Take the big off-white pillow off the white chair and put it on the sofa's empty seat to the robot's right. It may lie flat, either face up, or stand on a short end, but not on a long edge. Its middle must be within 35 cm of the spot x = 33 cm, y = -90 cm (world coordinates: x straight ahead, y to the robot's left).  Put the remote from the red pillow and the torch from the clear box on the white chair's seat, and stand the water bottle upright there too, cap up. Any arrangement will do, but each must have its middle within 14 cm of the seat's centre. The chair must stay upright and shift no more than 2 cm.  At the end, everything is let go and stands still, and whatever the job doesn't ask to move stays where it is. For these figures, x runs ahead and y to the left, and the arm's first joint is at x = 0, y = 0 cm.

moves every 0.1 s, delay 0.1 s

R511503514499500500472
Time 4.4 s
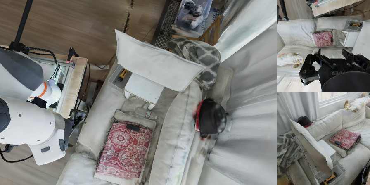C576 R445653248506599491542506591088e335587311

R522506528499499500472
R537510549498499500474
R549513563498499500483
R555516571498499500492
R557517572498499500500
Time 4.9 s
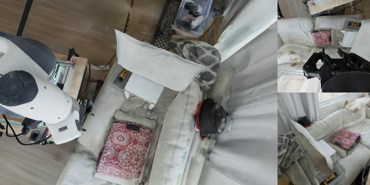C576 R455655262506599488540508591060e338586311

R558516571
R559514570499500500500
R561512569499500500500
R563512570499500501500
R564512570498500501500
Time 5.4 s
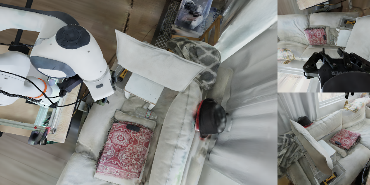C576 R474662290506599485537512592060e350585311

R565512569498499501500
R566512567497499501500
R566512567497499501500
R566512567496500501500
R566512568496500502500
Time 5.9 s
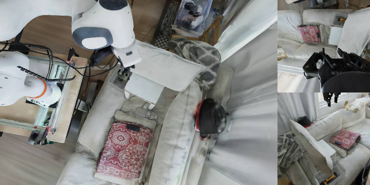C576 R495668318507598483535513593060e372587311

R564514569496500503500
R563516569497500503500
R560522570497501502500
R558527570498501502500
R552534570498502502500
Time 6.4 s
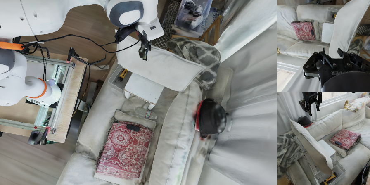C576 R514675345507598480532517593060e397597316

R547538569498502502500
R539535558498502502500
R532530547
R523517526
R517505511
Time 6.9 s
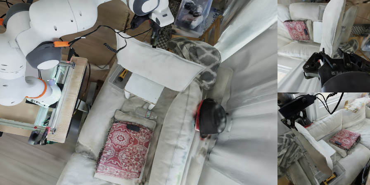C576 R526690370505598479531518593060e416615326

R511497501
R507492497
R504492497
R503494497
R502497498
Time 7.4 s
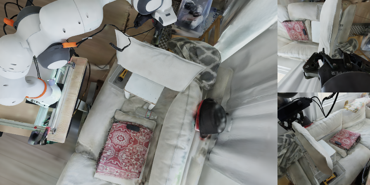C576 R529690371505598479533518593060e419620329

R502499499
hold
hold
hold
hold
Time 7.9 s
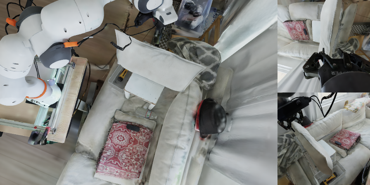C576 R530690371505597477533520592060e420622330

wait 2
R499513498
R500526497
R500538495501500499500
R502546494
R501540493
R500531493
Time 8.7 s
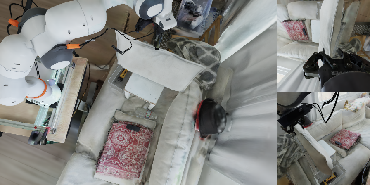C576 R530699370504597477533520592060e421623330

R499518495
R498508498
R498503499501501499460
R498501499501501499460
R498501499501501499460
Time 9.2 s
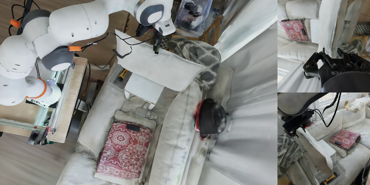C576 R530705369504597477533520592053e422624329

R498501499501500499460
R498501499501500499461
R498500499501500499470
R496502498500500500478
R496503498500500501486
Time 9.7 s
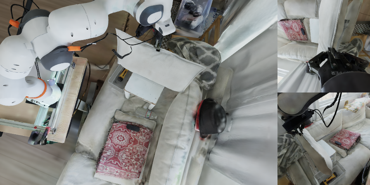C576 R531705369506597478534519592015e421623328

R496503500500500501486
R497503500500500501486
R497503500
R497503501
R497503501
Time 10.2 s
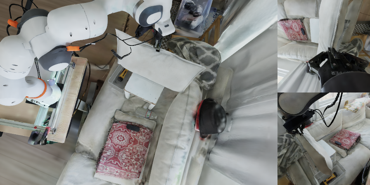C576 R531705368506597478534519592014e421622328

R497503501
R497492500
R496481498
R496468496
R495454495
R496444495
R497437497
R499448500
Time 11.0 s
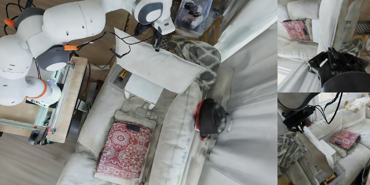C576 R529699366505597476535521591014e419620327

R501461502
R502473504502498501490
R503480505502498501490
R503481505503498501490
R504481505503498501490
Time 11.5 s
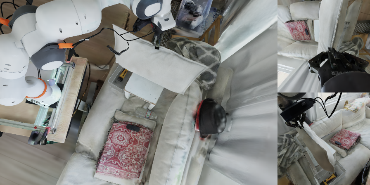C576 R528692365505597476535521591014e418617327

R505482505
R507483504
R508488504
R507493503
R505498502
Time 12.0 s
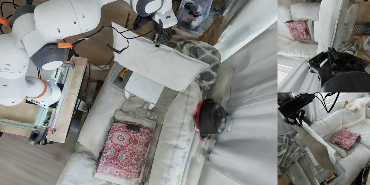C576 R528688366504597478533519592014e418617327

R503502501
R501502500
hold
hold
hold
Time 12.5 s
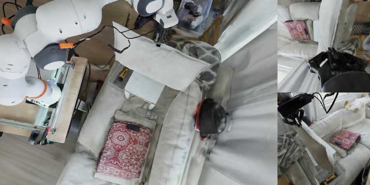C576 R529688366504598479533519592014e418617327

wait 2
R485490486
R471480473499501499490
R450467452499502499490
R434457436499503498490
R423456421499503498490
R417460411
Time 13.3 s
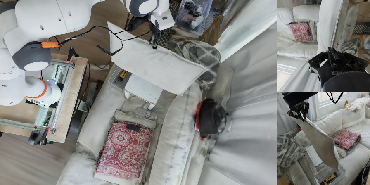C576 R521678356504598479536518591014e408607321

R418471403498501499490
R423482398
R432493394498501498490
R441500394
R449506394498500498490
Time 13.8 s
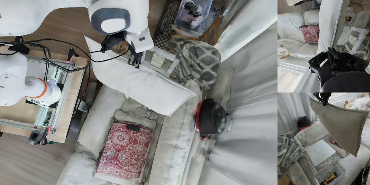C576 R499665320503597477538521590014e381589311

R455509395
R459510396
R462510397
R464508398499499498490
R466507398
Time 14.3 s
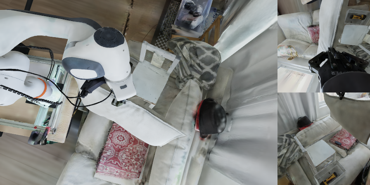C576 R486666279502597476539522590014e366585307

R467507399498499498490
R468508398497499498490
R468512398496499499490
R468516398495498499490
R468524399493498501490
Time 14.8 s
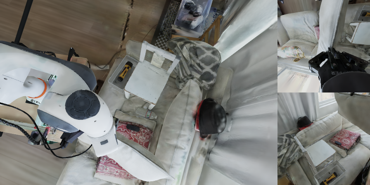C576 R473668240502597476540521589014e363585302

R468531399492497502490
R467541402491497503490
R466548405491497504490
R465556409490496505490
R464561413490496506490
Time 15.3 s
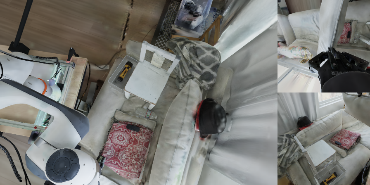C576 R460680203499595470539528588014e369587295

R463568419489495506490
R463572424488495507490
R462577429488495507490
R462580433488495507490
R462581435488495507490
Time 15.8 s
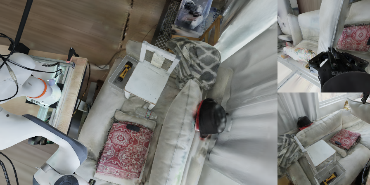C576 R445705174492591459533541585014e382595282

R462582434487495507490
R463581433487496507490
R464582431487496506490
R466584434487495507490
R467586437487495507490
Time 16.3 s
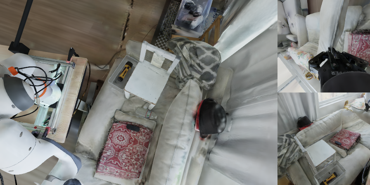C576 R428735151484583447525555579014e398612267

R470590446486494508490
R473592454486493508490
R478594467485492509490
R481595477485491510490
R483594488484491511490
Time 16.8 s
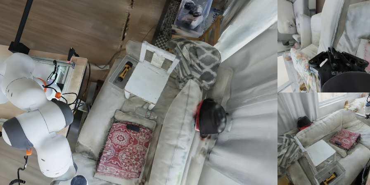C576 R416767136479573435515568571014e415647259

R484592494484491510490
R484587499485491510490
R479587504486493508490
R472581507488496506490
R466574505488498504490e468531471
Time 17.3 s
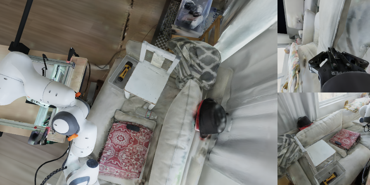C576 R417796138477558422496580560015e423687268

R466567505489499501490e468522467
R469565508492500499490e467519466
R473551506497502496490
R472536505501505495490
R469525504504506495490
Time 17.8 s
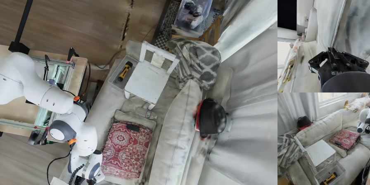C576 R416812140479543412486588546015e417694264

R467520505505506495490
R466519506505506496490
R466520507505506496490
R469519508505506497490
R475516508505505497490
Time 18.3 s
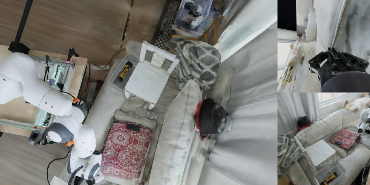C576 R413814138479543412488588546015e415695261

R482514509505504498490
R487511508504503498490
R492508507503502499490
R496504505
R499500503
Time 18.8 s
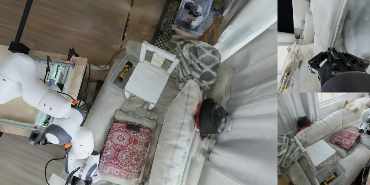C576 R408818140477547415492587549017e413696259

R500498501
R501497500
R501497500
R501497500
R501497500
R501497500
R501497500
R500497500500500500528
R499497500500500500528
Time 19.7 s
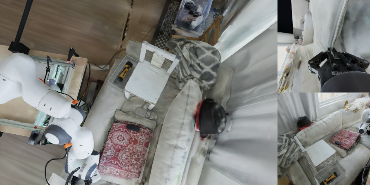C576 R407819141477547415493586550018e413695260

R502486511500500500528
R507471520498499502520e523464510
R520451533499498502531e536441520
R530438545500498501522
R543431550505500499519
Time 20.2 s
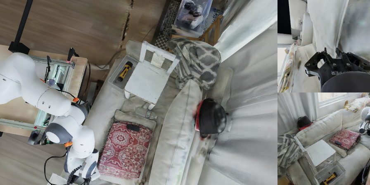C576 R408815147477551417495585553048e418688262

R550430553509501498513
R555435553515502496505e513403516
R555437548518503496500e498402505
R554443547521504495500
R553448547521504495500
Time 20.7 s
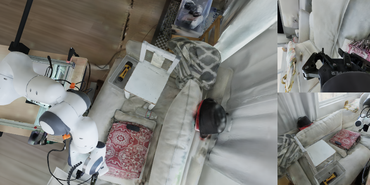C576 R429795167480565427503575566065e426660270

R552460552522503495500
R550470557522503495500
R546484561521503496500
R541494563519503498500
R536506565518502499500
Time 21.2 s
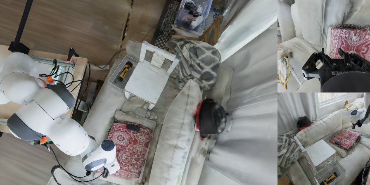C576 R454784189487585449516552584065e419636267

R533514566517502499500
R530522565516502500500
R528527563515502500500
R528531562514502500500
R529536562514502500500
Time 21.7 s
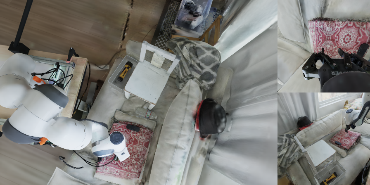C576 R471788218494595471522530593065e416634265

R530540561514502500500
R532542560514502500500
R534543557514502499500
R534543555514502499500
R529540545512501500500e513543498
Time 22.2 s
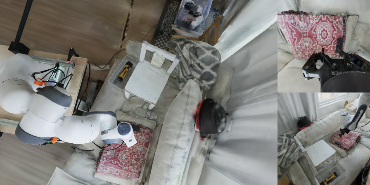C576 R484798246499599490527510596065e419640265

R524537535510501500500e512540500
R514529517505500501500
R507523505502499502500
R502518497
R500515495500498503500
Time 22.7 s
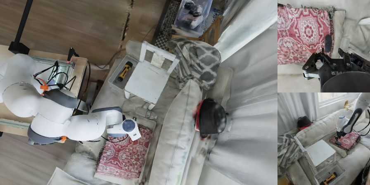C576 R492804259502600500529499596065e421648264

R499514495500498503500
R498514495500498503500
R497513496500499503500
R497510496499499503500
R498506497
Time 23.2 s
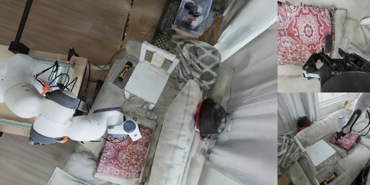C576 R492806258502600501528499596065e422651264

R499501497
R499498498
R499497498
R498497499
R498498500
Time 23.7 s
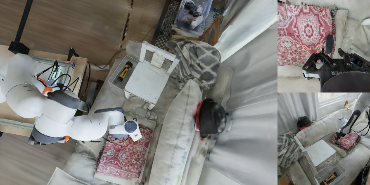C576 R492808258500600500527500596065e422652265

R498497500
R498497500
R499497500
R499497500
R498497501
R498498501
R497499501
R497499502
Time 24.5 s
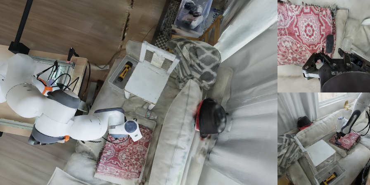C576 R492808257500600500527500596065e422652265

R498499501
hold
hold
hold
hold
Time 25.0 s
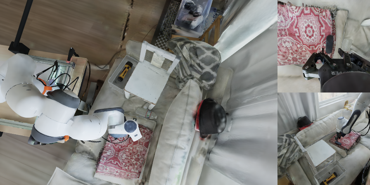C576 R491808258500600500527500596065e422652265

hold
R501515500
R501530500
R502542501
R505551501
R508549500
R510544499
R511531498500500497500
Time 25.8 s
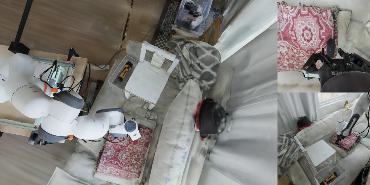C576 R488818258497600500528501596065e424659265

R511521498500500496500
R512514498500500496500
R511510498500500497500
R510509498500500497460
R509509499500499497460
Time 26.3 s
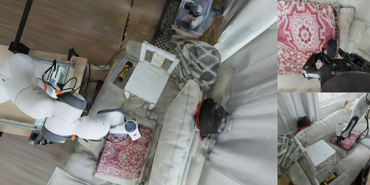C576 R489822258497600500528501596063e424664266

R507509500500499497460
R505508500500499498460
R503505500500499499460
R502502499500499500462
R501502500500499500462
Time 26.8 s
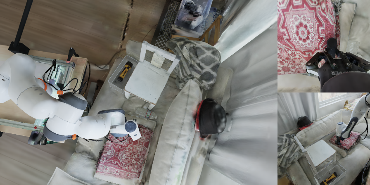C576 R491824258499600500528500596038e424666266

R500502500500499500462
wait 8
R500483500
R500466500
R501439503
R500415508
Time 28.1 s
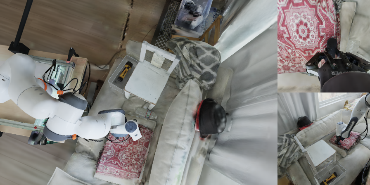C576 R492823257500600499528501596038e424664266

R500400522501502502490
R498394533502504504490
R499402549502506505490
R500412560502507506490
R504425568501507506490
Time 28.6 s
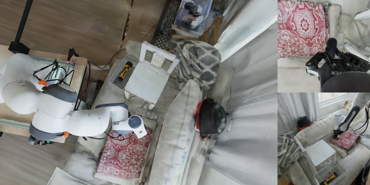C576 R502794265504600500530499596038e423644269

R507435573500508507490
R511441574500508506490
R513444573500509506490
R517449571499508506490e502473541
R521453569499508505490e504481541
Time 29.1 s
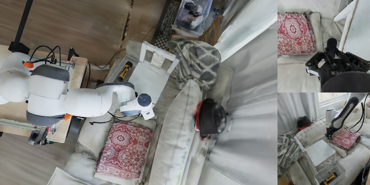C576 R512774294501600503537497593038e424631282

R525461570499507505490
R527469572499506504490
R529482573499505504490
R532494574499504504490
R532510570499504504490
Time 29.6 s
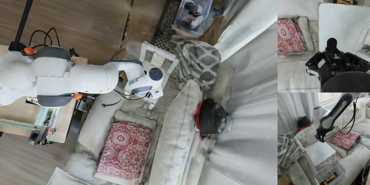C576 R524762323499600502542498591038e428632298

R532521564500503503490
R524531543500503503490
R517537522499503503490
R510531504499503503490
R506523495499503502490
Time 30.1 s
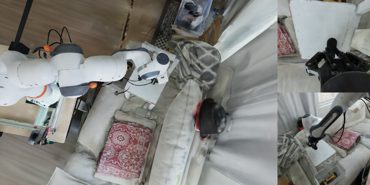C576 R532772345498600503542498591038e434647310

R504513493498503502490
R502506494498502501490
R502503496
R500503497
R500503496
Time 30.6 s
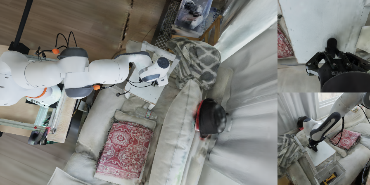C576 R533780345497600503544498590038e436655311

R500503496
R500501496
R499501495
R499500495
R498500495
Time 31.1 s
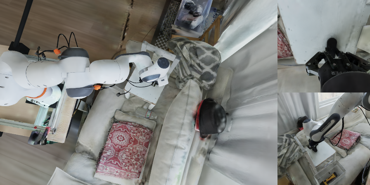C576 R534781345497600503544498590038e436656311

R498500495
R498499495
R498499495
R498499495
R498499496
R498499497
R498499499
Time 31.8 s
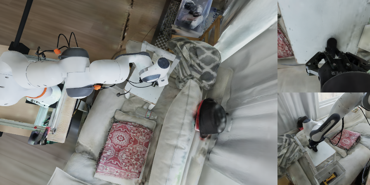C576 R534781344497600502544499590038e436657311

hold
hold
hold
hold
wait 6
R499499500500500501518
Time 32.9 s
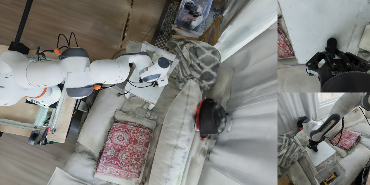C576 R533781343497600501545500590038e436656311

R499499499500500501518
R499482500500500500518
R501464500501500500512
R487445507501504500500
R471431513500507501500
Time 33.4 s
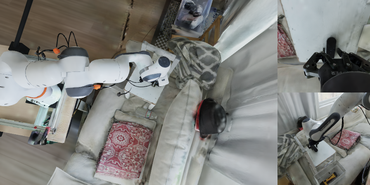C576 R534777343496600501545501589056e435654312

R444441522500513502500
R423456528500518503500
R408472532500521503500
R403482533500523501500
R402485533500524501500
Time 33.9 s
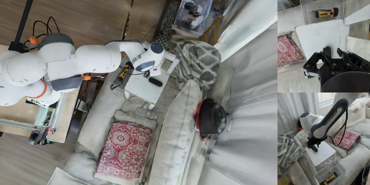C576 R518761354495600499560504580056e429633313

R403485531500525500500
R407490529499529500500e459446525
R411497528499533500500e461456529
R425513525498537500500
R438526523498541500500
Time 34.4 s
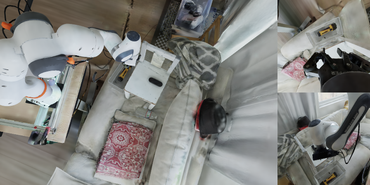C576 R485761369491600499583508556056e419617321

R459542518498543500500
R474553514499544500500
R491566511499544500500
R501575510499544501500
R509580511499544501500
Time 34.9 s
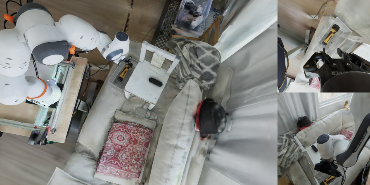C576 R469777376488599498599512506056e418621333

R514583513499543500500
R516572513499537499500
R516562512499530499500
R515540510500520498500
R514522508501512498500
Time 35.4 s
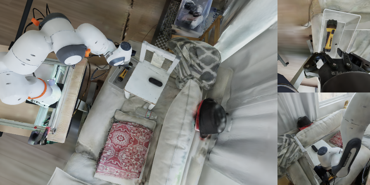C576 R469802378485599499591514462056e425641342

R513509505502507497500
R511503503502505497500
R509501502502504498500
R508502501502503498500
R506502501502502498500
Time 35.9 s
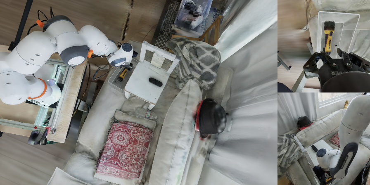C576 R471805380486599500589513455056e426645344

R503503501
R501502500
hold
hold
hold
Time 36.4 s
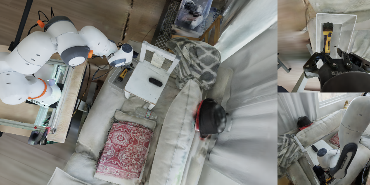C576 R472806380487599502588512454056e426646344

hold
hold
R494508498502500505500
R489517496504500510500
R488529495504500510500
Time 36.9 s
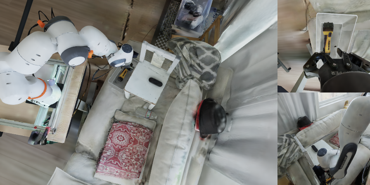C576 R472807380486599502588513455056e426647343

R491537497505501509500
R494540500504501507500
R495541504503501506500
R495537507503501505500
R495534508503501505500
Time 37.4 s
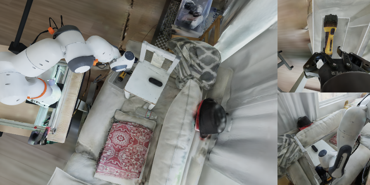C576 R469819377480598505587520455056e430657340

R495530508503501505500
R495528507504501506500
R495524505504501506500
R495521504504501506500
R496514504503501505500
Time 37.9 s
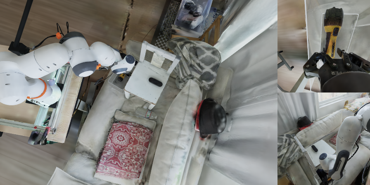C576 R466830377476597506587524456056e431668339

R498507505502501504500
R499502505502501503500
R499499505502501503500
R499498504502501503460
R499498504502501503460
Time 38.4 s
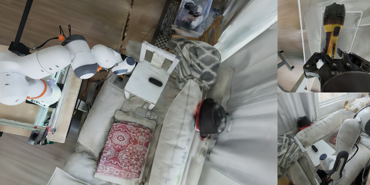C576 R466833377475597507586526456055e431672338

R499499503501501502460
R499500501501501501460
R499500501500500501460
R499500501500500500460
R499500501500500500460
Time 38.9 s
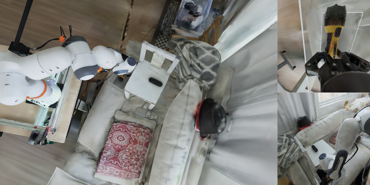C576 R466833378473596509585528456043e431672337

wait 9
R501488499499500499490
R502476498498500497490
R502458496498500496490
R503441494497500495490
R499420491497499496490
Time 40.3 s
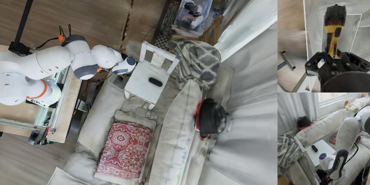C576 R466830379475596510585527456043e431668337

R495404488498499497490
R490394485
R485389484499501498490
R480388482500501499490
R477388480501501500490
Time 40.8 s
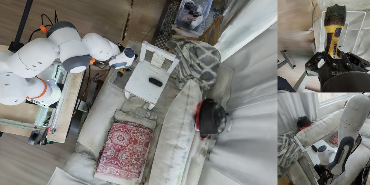C576 R468802380478597510587524457043e428643335

R477389478
R479390477501502501490e444407475
R497401467e448424475
R514413458502501500490
R536438448
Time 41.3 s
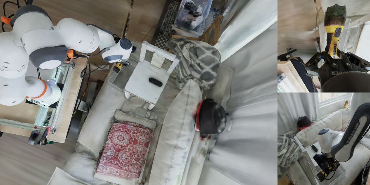C576 R466768375479597511587524458043e417617327

R552461441
R562480440
R569490443502501500490
R564506455
R557519464
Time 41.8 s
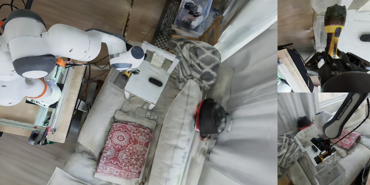C576 R485756353480597513587524457043e416612317

R538530479
R524535490
R514529497
R510521499
R511513499
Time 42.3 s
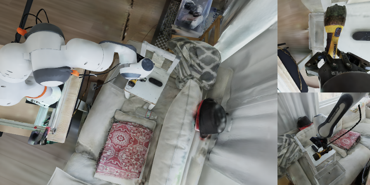C576 R495768346478596515586526457043e424623314

R511508498499499497490
R511505498499499497490
R510505498499499497490
R510504497
R510504497
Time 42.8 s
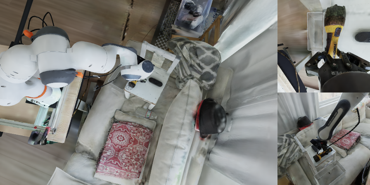C576 R495773347478596515586526457043e427627315

R510503496
R509503496
R509503496
R509503496
R509503496
R509503496
R508503496
R506503496
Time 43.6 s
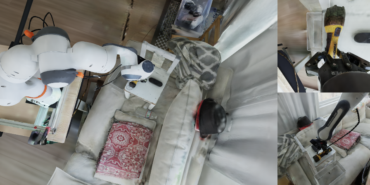C576 R496773347479597515587525457043e427628315

R504502497
R502502497
R500502498
R499502498
R499502498
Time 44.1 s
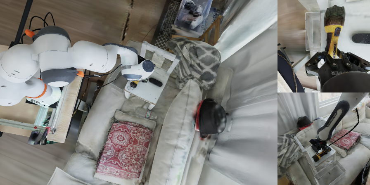C576 R498774347481597514588524458043e427628316

R499502498
R499501499499501501523
R499500499499501501524
R499483499499501501524
R498464501500501501517
R496441489499495501516
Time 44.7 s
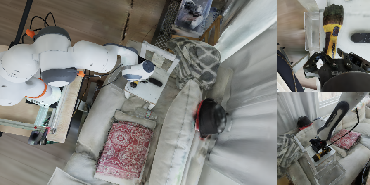C576 R499774346481597514588523458061e426628316

R491422476497488501508
R484432449494477501506
R478450427492468501500
R472472413491462501500
R470487408491460501500
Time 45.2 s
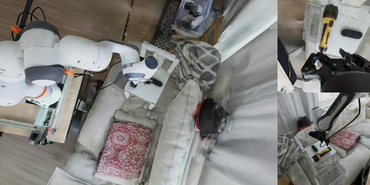C576 R503756331484599503596516478073e421618313

R471495410491459501500
R474497415492458500500
R478503424493458498500
R481508431494458497500
R485522443495458496500
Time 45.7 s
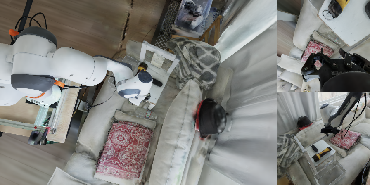C576 R501759296491598482595514529073e419616305

R489534452497457495500
R496554471500459494500
R503571485503461494500
R508582501505464494500
R515588509506467494500e535575485
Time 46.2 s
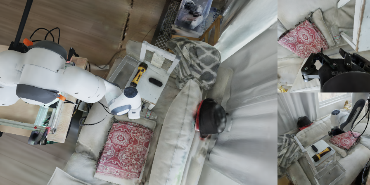C576 R501776280511597480568507573073e424624298

R521589514506471493500e531585486
R525590515505474493500
R524589517504482494500
R523588518503488495500
R521574517502494497500
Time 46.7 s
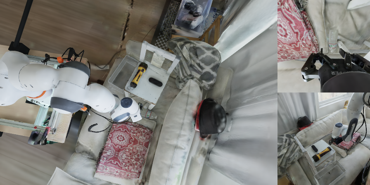C576 R504806284522597491541499591073e434651294

R520561516502497497500
R519535511501499497500
R517516506
R514502502
R511495500
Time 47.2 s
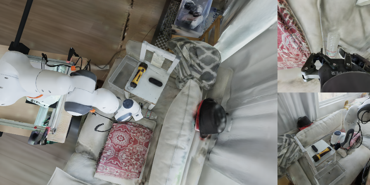C576 R508829289525597494534497594073e435675295

R507494500
R504494500
R501496501502503501500
R500497501502503501500
R499497500501502501500
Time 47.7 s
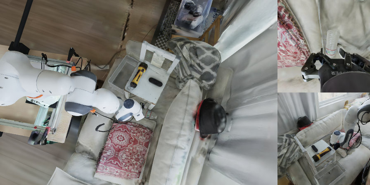C576 R510828289526596494534496594073e435676295

R498497499
R498498499
R498498500
R498498500
R497499500
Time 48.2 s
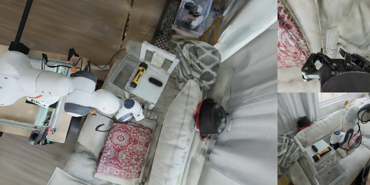C576 R511828289526596494535496594073e435675294

R497499500
R497500500
R497500500
R498499500
hold
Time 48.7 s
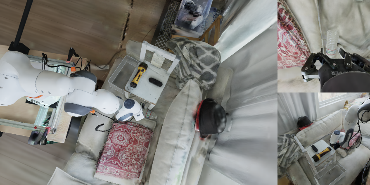C576 R510828289525597494535496593073e435675294

hold
hold
hold
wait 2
R499513507501500502500
R498526514501501504500
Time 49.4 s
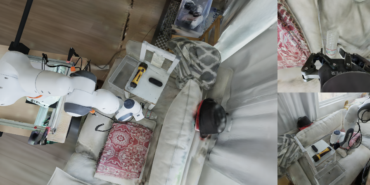C576 R510827289525597494535496593073e435675294

R497539519501501505500
R499548521501501504500
R502548514
R505544507
R507538501
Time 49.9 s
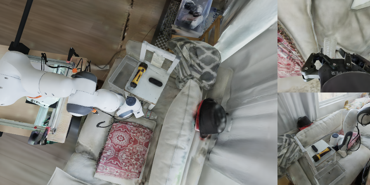C576 R506837296518598495537498593073e434682295

R508533499
R507529498
R506527499
R506521499
R506516499
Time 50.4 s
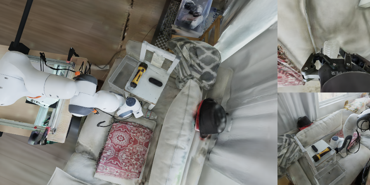C576 R505846296518598495537498593073e432691295

R507512499
R507509498
R506508499500500500460
R505508499500500500460
R505507499501500499460
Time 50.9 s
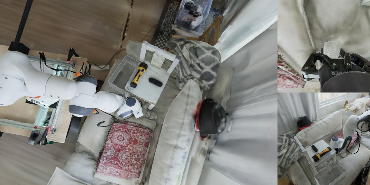C576 R505848296518598495537498593067e431694295

R505505498500500499460
R505505498500500499460
R505505498500500499460
R505505498500500499460
R505505498
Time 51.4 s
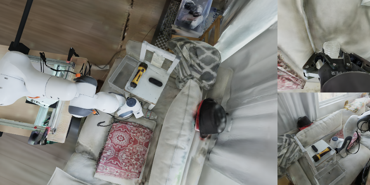C576 R505848296517598495537498593061e430694295

R505505498
R505505498
R505505498
R505505498
R505505498
R505505498
R505505498
R505505498
R505505498
R505505498
R505505498
R502493499499499498490
R498481500499497498490
R494458497501495499490
R490436493503493499490
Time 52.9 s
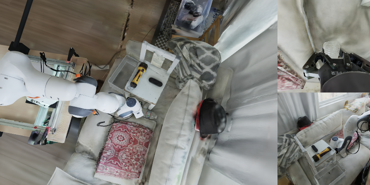C576 R505848296518598496536497593061e430692293

R488415484506491501490
R486401476509491503490
R483394474511491504490
R479392474512490505490
R476393478512488504490
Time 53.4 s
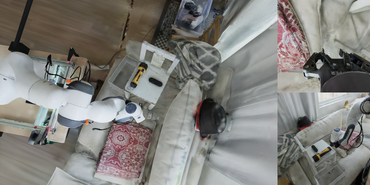C576 R506823289517598506529489595061e429670278

R476396482513487504490
R481403493515479499490
R487410502517473495490e438460443
R494428513518469489490e444485452
R500444521518467486490
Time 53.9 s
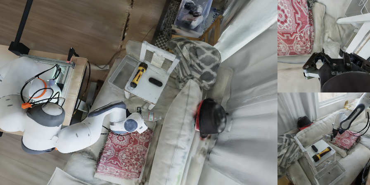C576 R505787282514595529507470595061e411651251

R505461528518466483490
R512472534519466482490
R517481536520467480490
R522486534520468479490
R525489534520469478490
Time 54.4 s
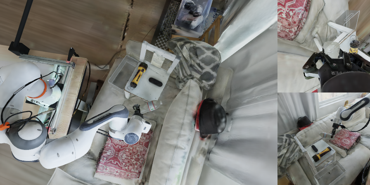C576 R506771291512582555459453578061e398657240

R526490533521470477490e511554506
R525490534522472476490e515550511
R523489533522474475490
R520489533523478473490
R518489534524482472490
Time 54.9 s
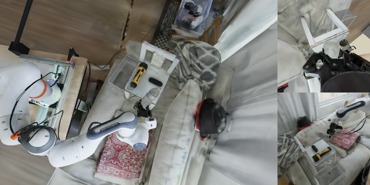C576 R512764302508560579421455542061e398675240

R513491533527490471490e505544513
R508493532530496471490e501538511
R502496529530502473490
R498498526528505475490
R495504525525506478490e508512510
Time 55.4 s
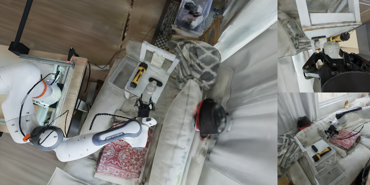C576 R515758314516522596405479521061e399689243

R494509524523506481490
R498521523515504487490
R502530523508502491490
R504532518502499496490
R503530513e532500527
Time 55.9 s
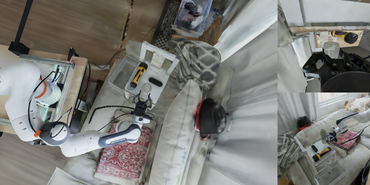C576 R514761321527490596404493527061e402694248

R501527507498497500490
R499525503498497501490
R497524502497497502490e520498519
R496523502497497502490e520498519
R495523504497496502490
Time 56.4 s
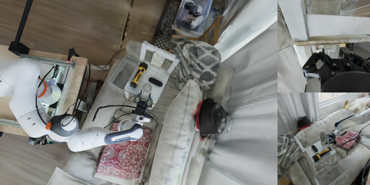C576 R516768322529487595404495528061e408696254

R495520505496495502490
R496515504496495502490
R496511504497496503490e514494512
R495510504497496503490e512494510
R494510505497496503490
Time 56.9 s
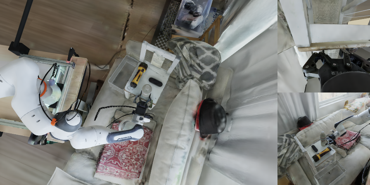C576 R516771322529487595404496528061e411696257

R494510505496495503490
R493510505495495503490
R494510504496495503490
R494509504496496503490
R495509503497498503490
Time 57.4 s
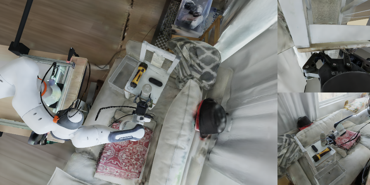C576 R516771323526489596404496526061e413695259

R495509502
R495508502
R495508501
R495508501
R497504500500500501527
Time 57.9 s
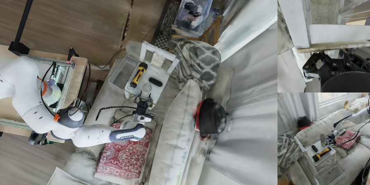C576 R516772323525490596403495524061e414694259

R499500499500500501527
R497498491500500501527
R496494482500500501521e503487496
R495487472501501501513e501483493
R494483465
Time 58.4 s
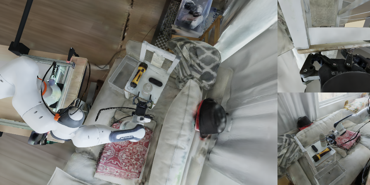C576 R514773321524492597403494524086e414693259

R493476461
R491471460
R489463458e491468479
R486456458503501500500e488463477
R486458464
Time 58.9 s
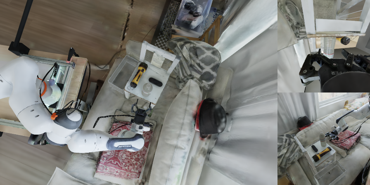C576 R513765305524493597403495524088e413685255

R486461471
R488473484503501501500
R490484495503501501500
R492492502504501501500
R494495505504501501500
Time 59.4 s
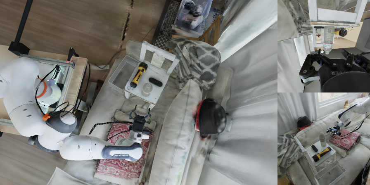C576 R510755295524494597403496523088e411676250

R495496505504502501500
R496495503504502501500
R497495501503502501500
R499495500
R501495500
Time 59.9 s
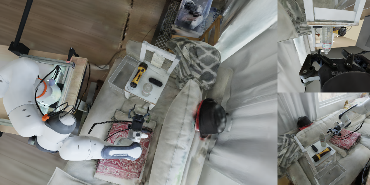C576 R508755296524492597403494524088e410676250

R503497500
R503500501
R503502501
R502503501
R501503500
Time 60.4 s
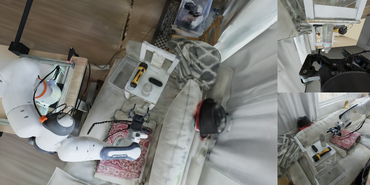C576 R509754296525491596403494525088e409675249

R500502500
R500502500
hold
hold
hold
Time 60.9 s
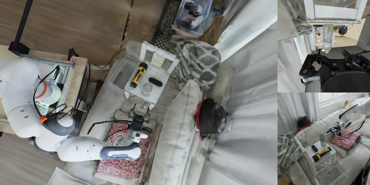C576 R509754296526491596403494525088e409675249

hold
hold
hold
hold
hold
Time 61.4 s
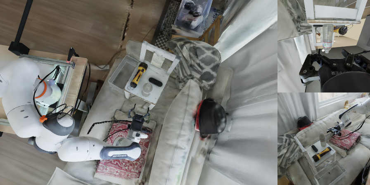C576 R509754296526491596403494525088e409675249

hold
hold
hold
hold
hold
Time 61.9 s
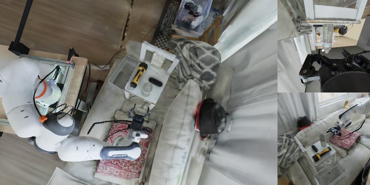C576 R509754296525491596403494525088e410675249

done
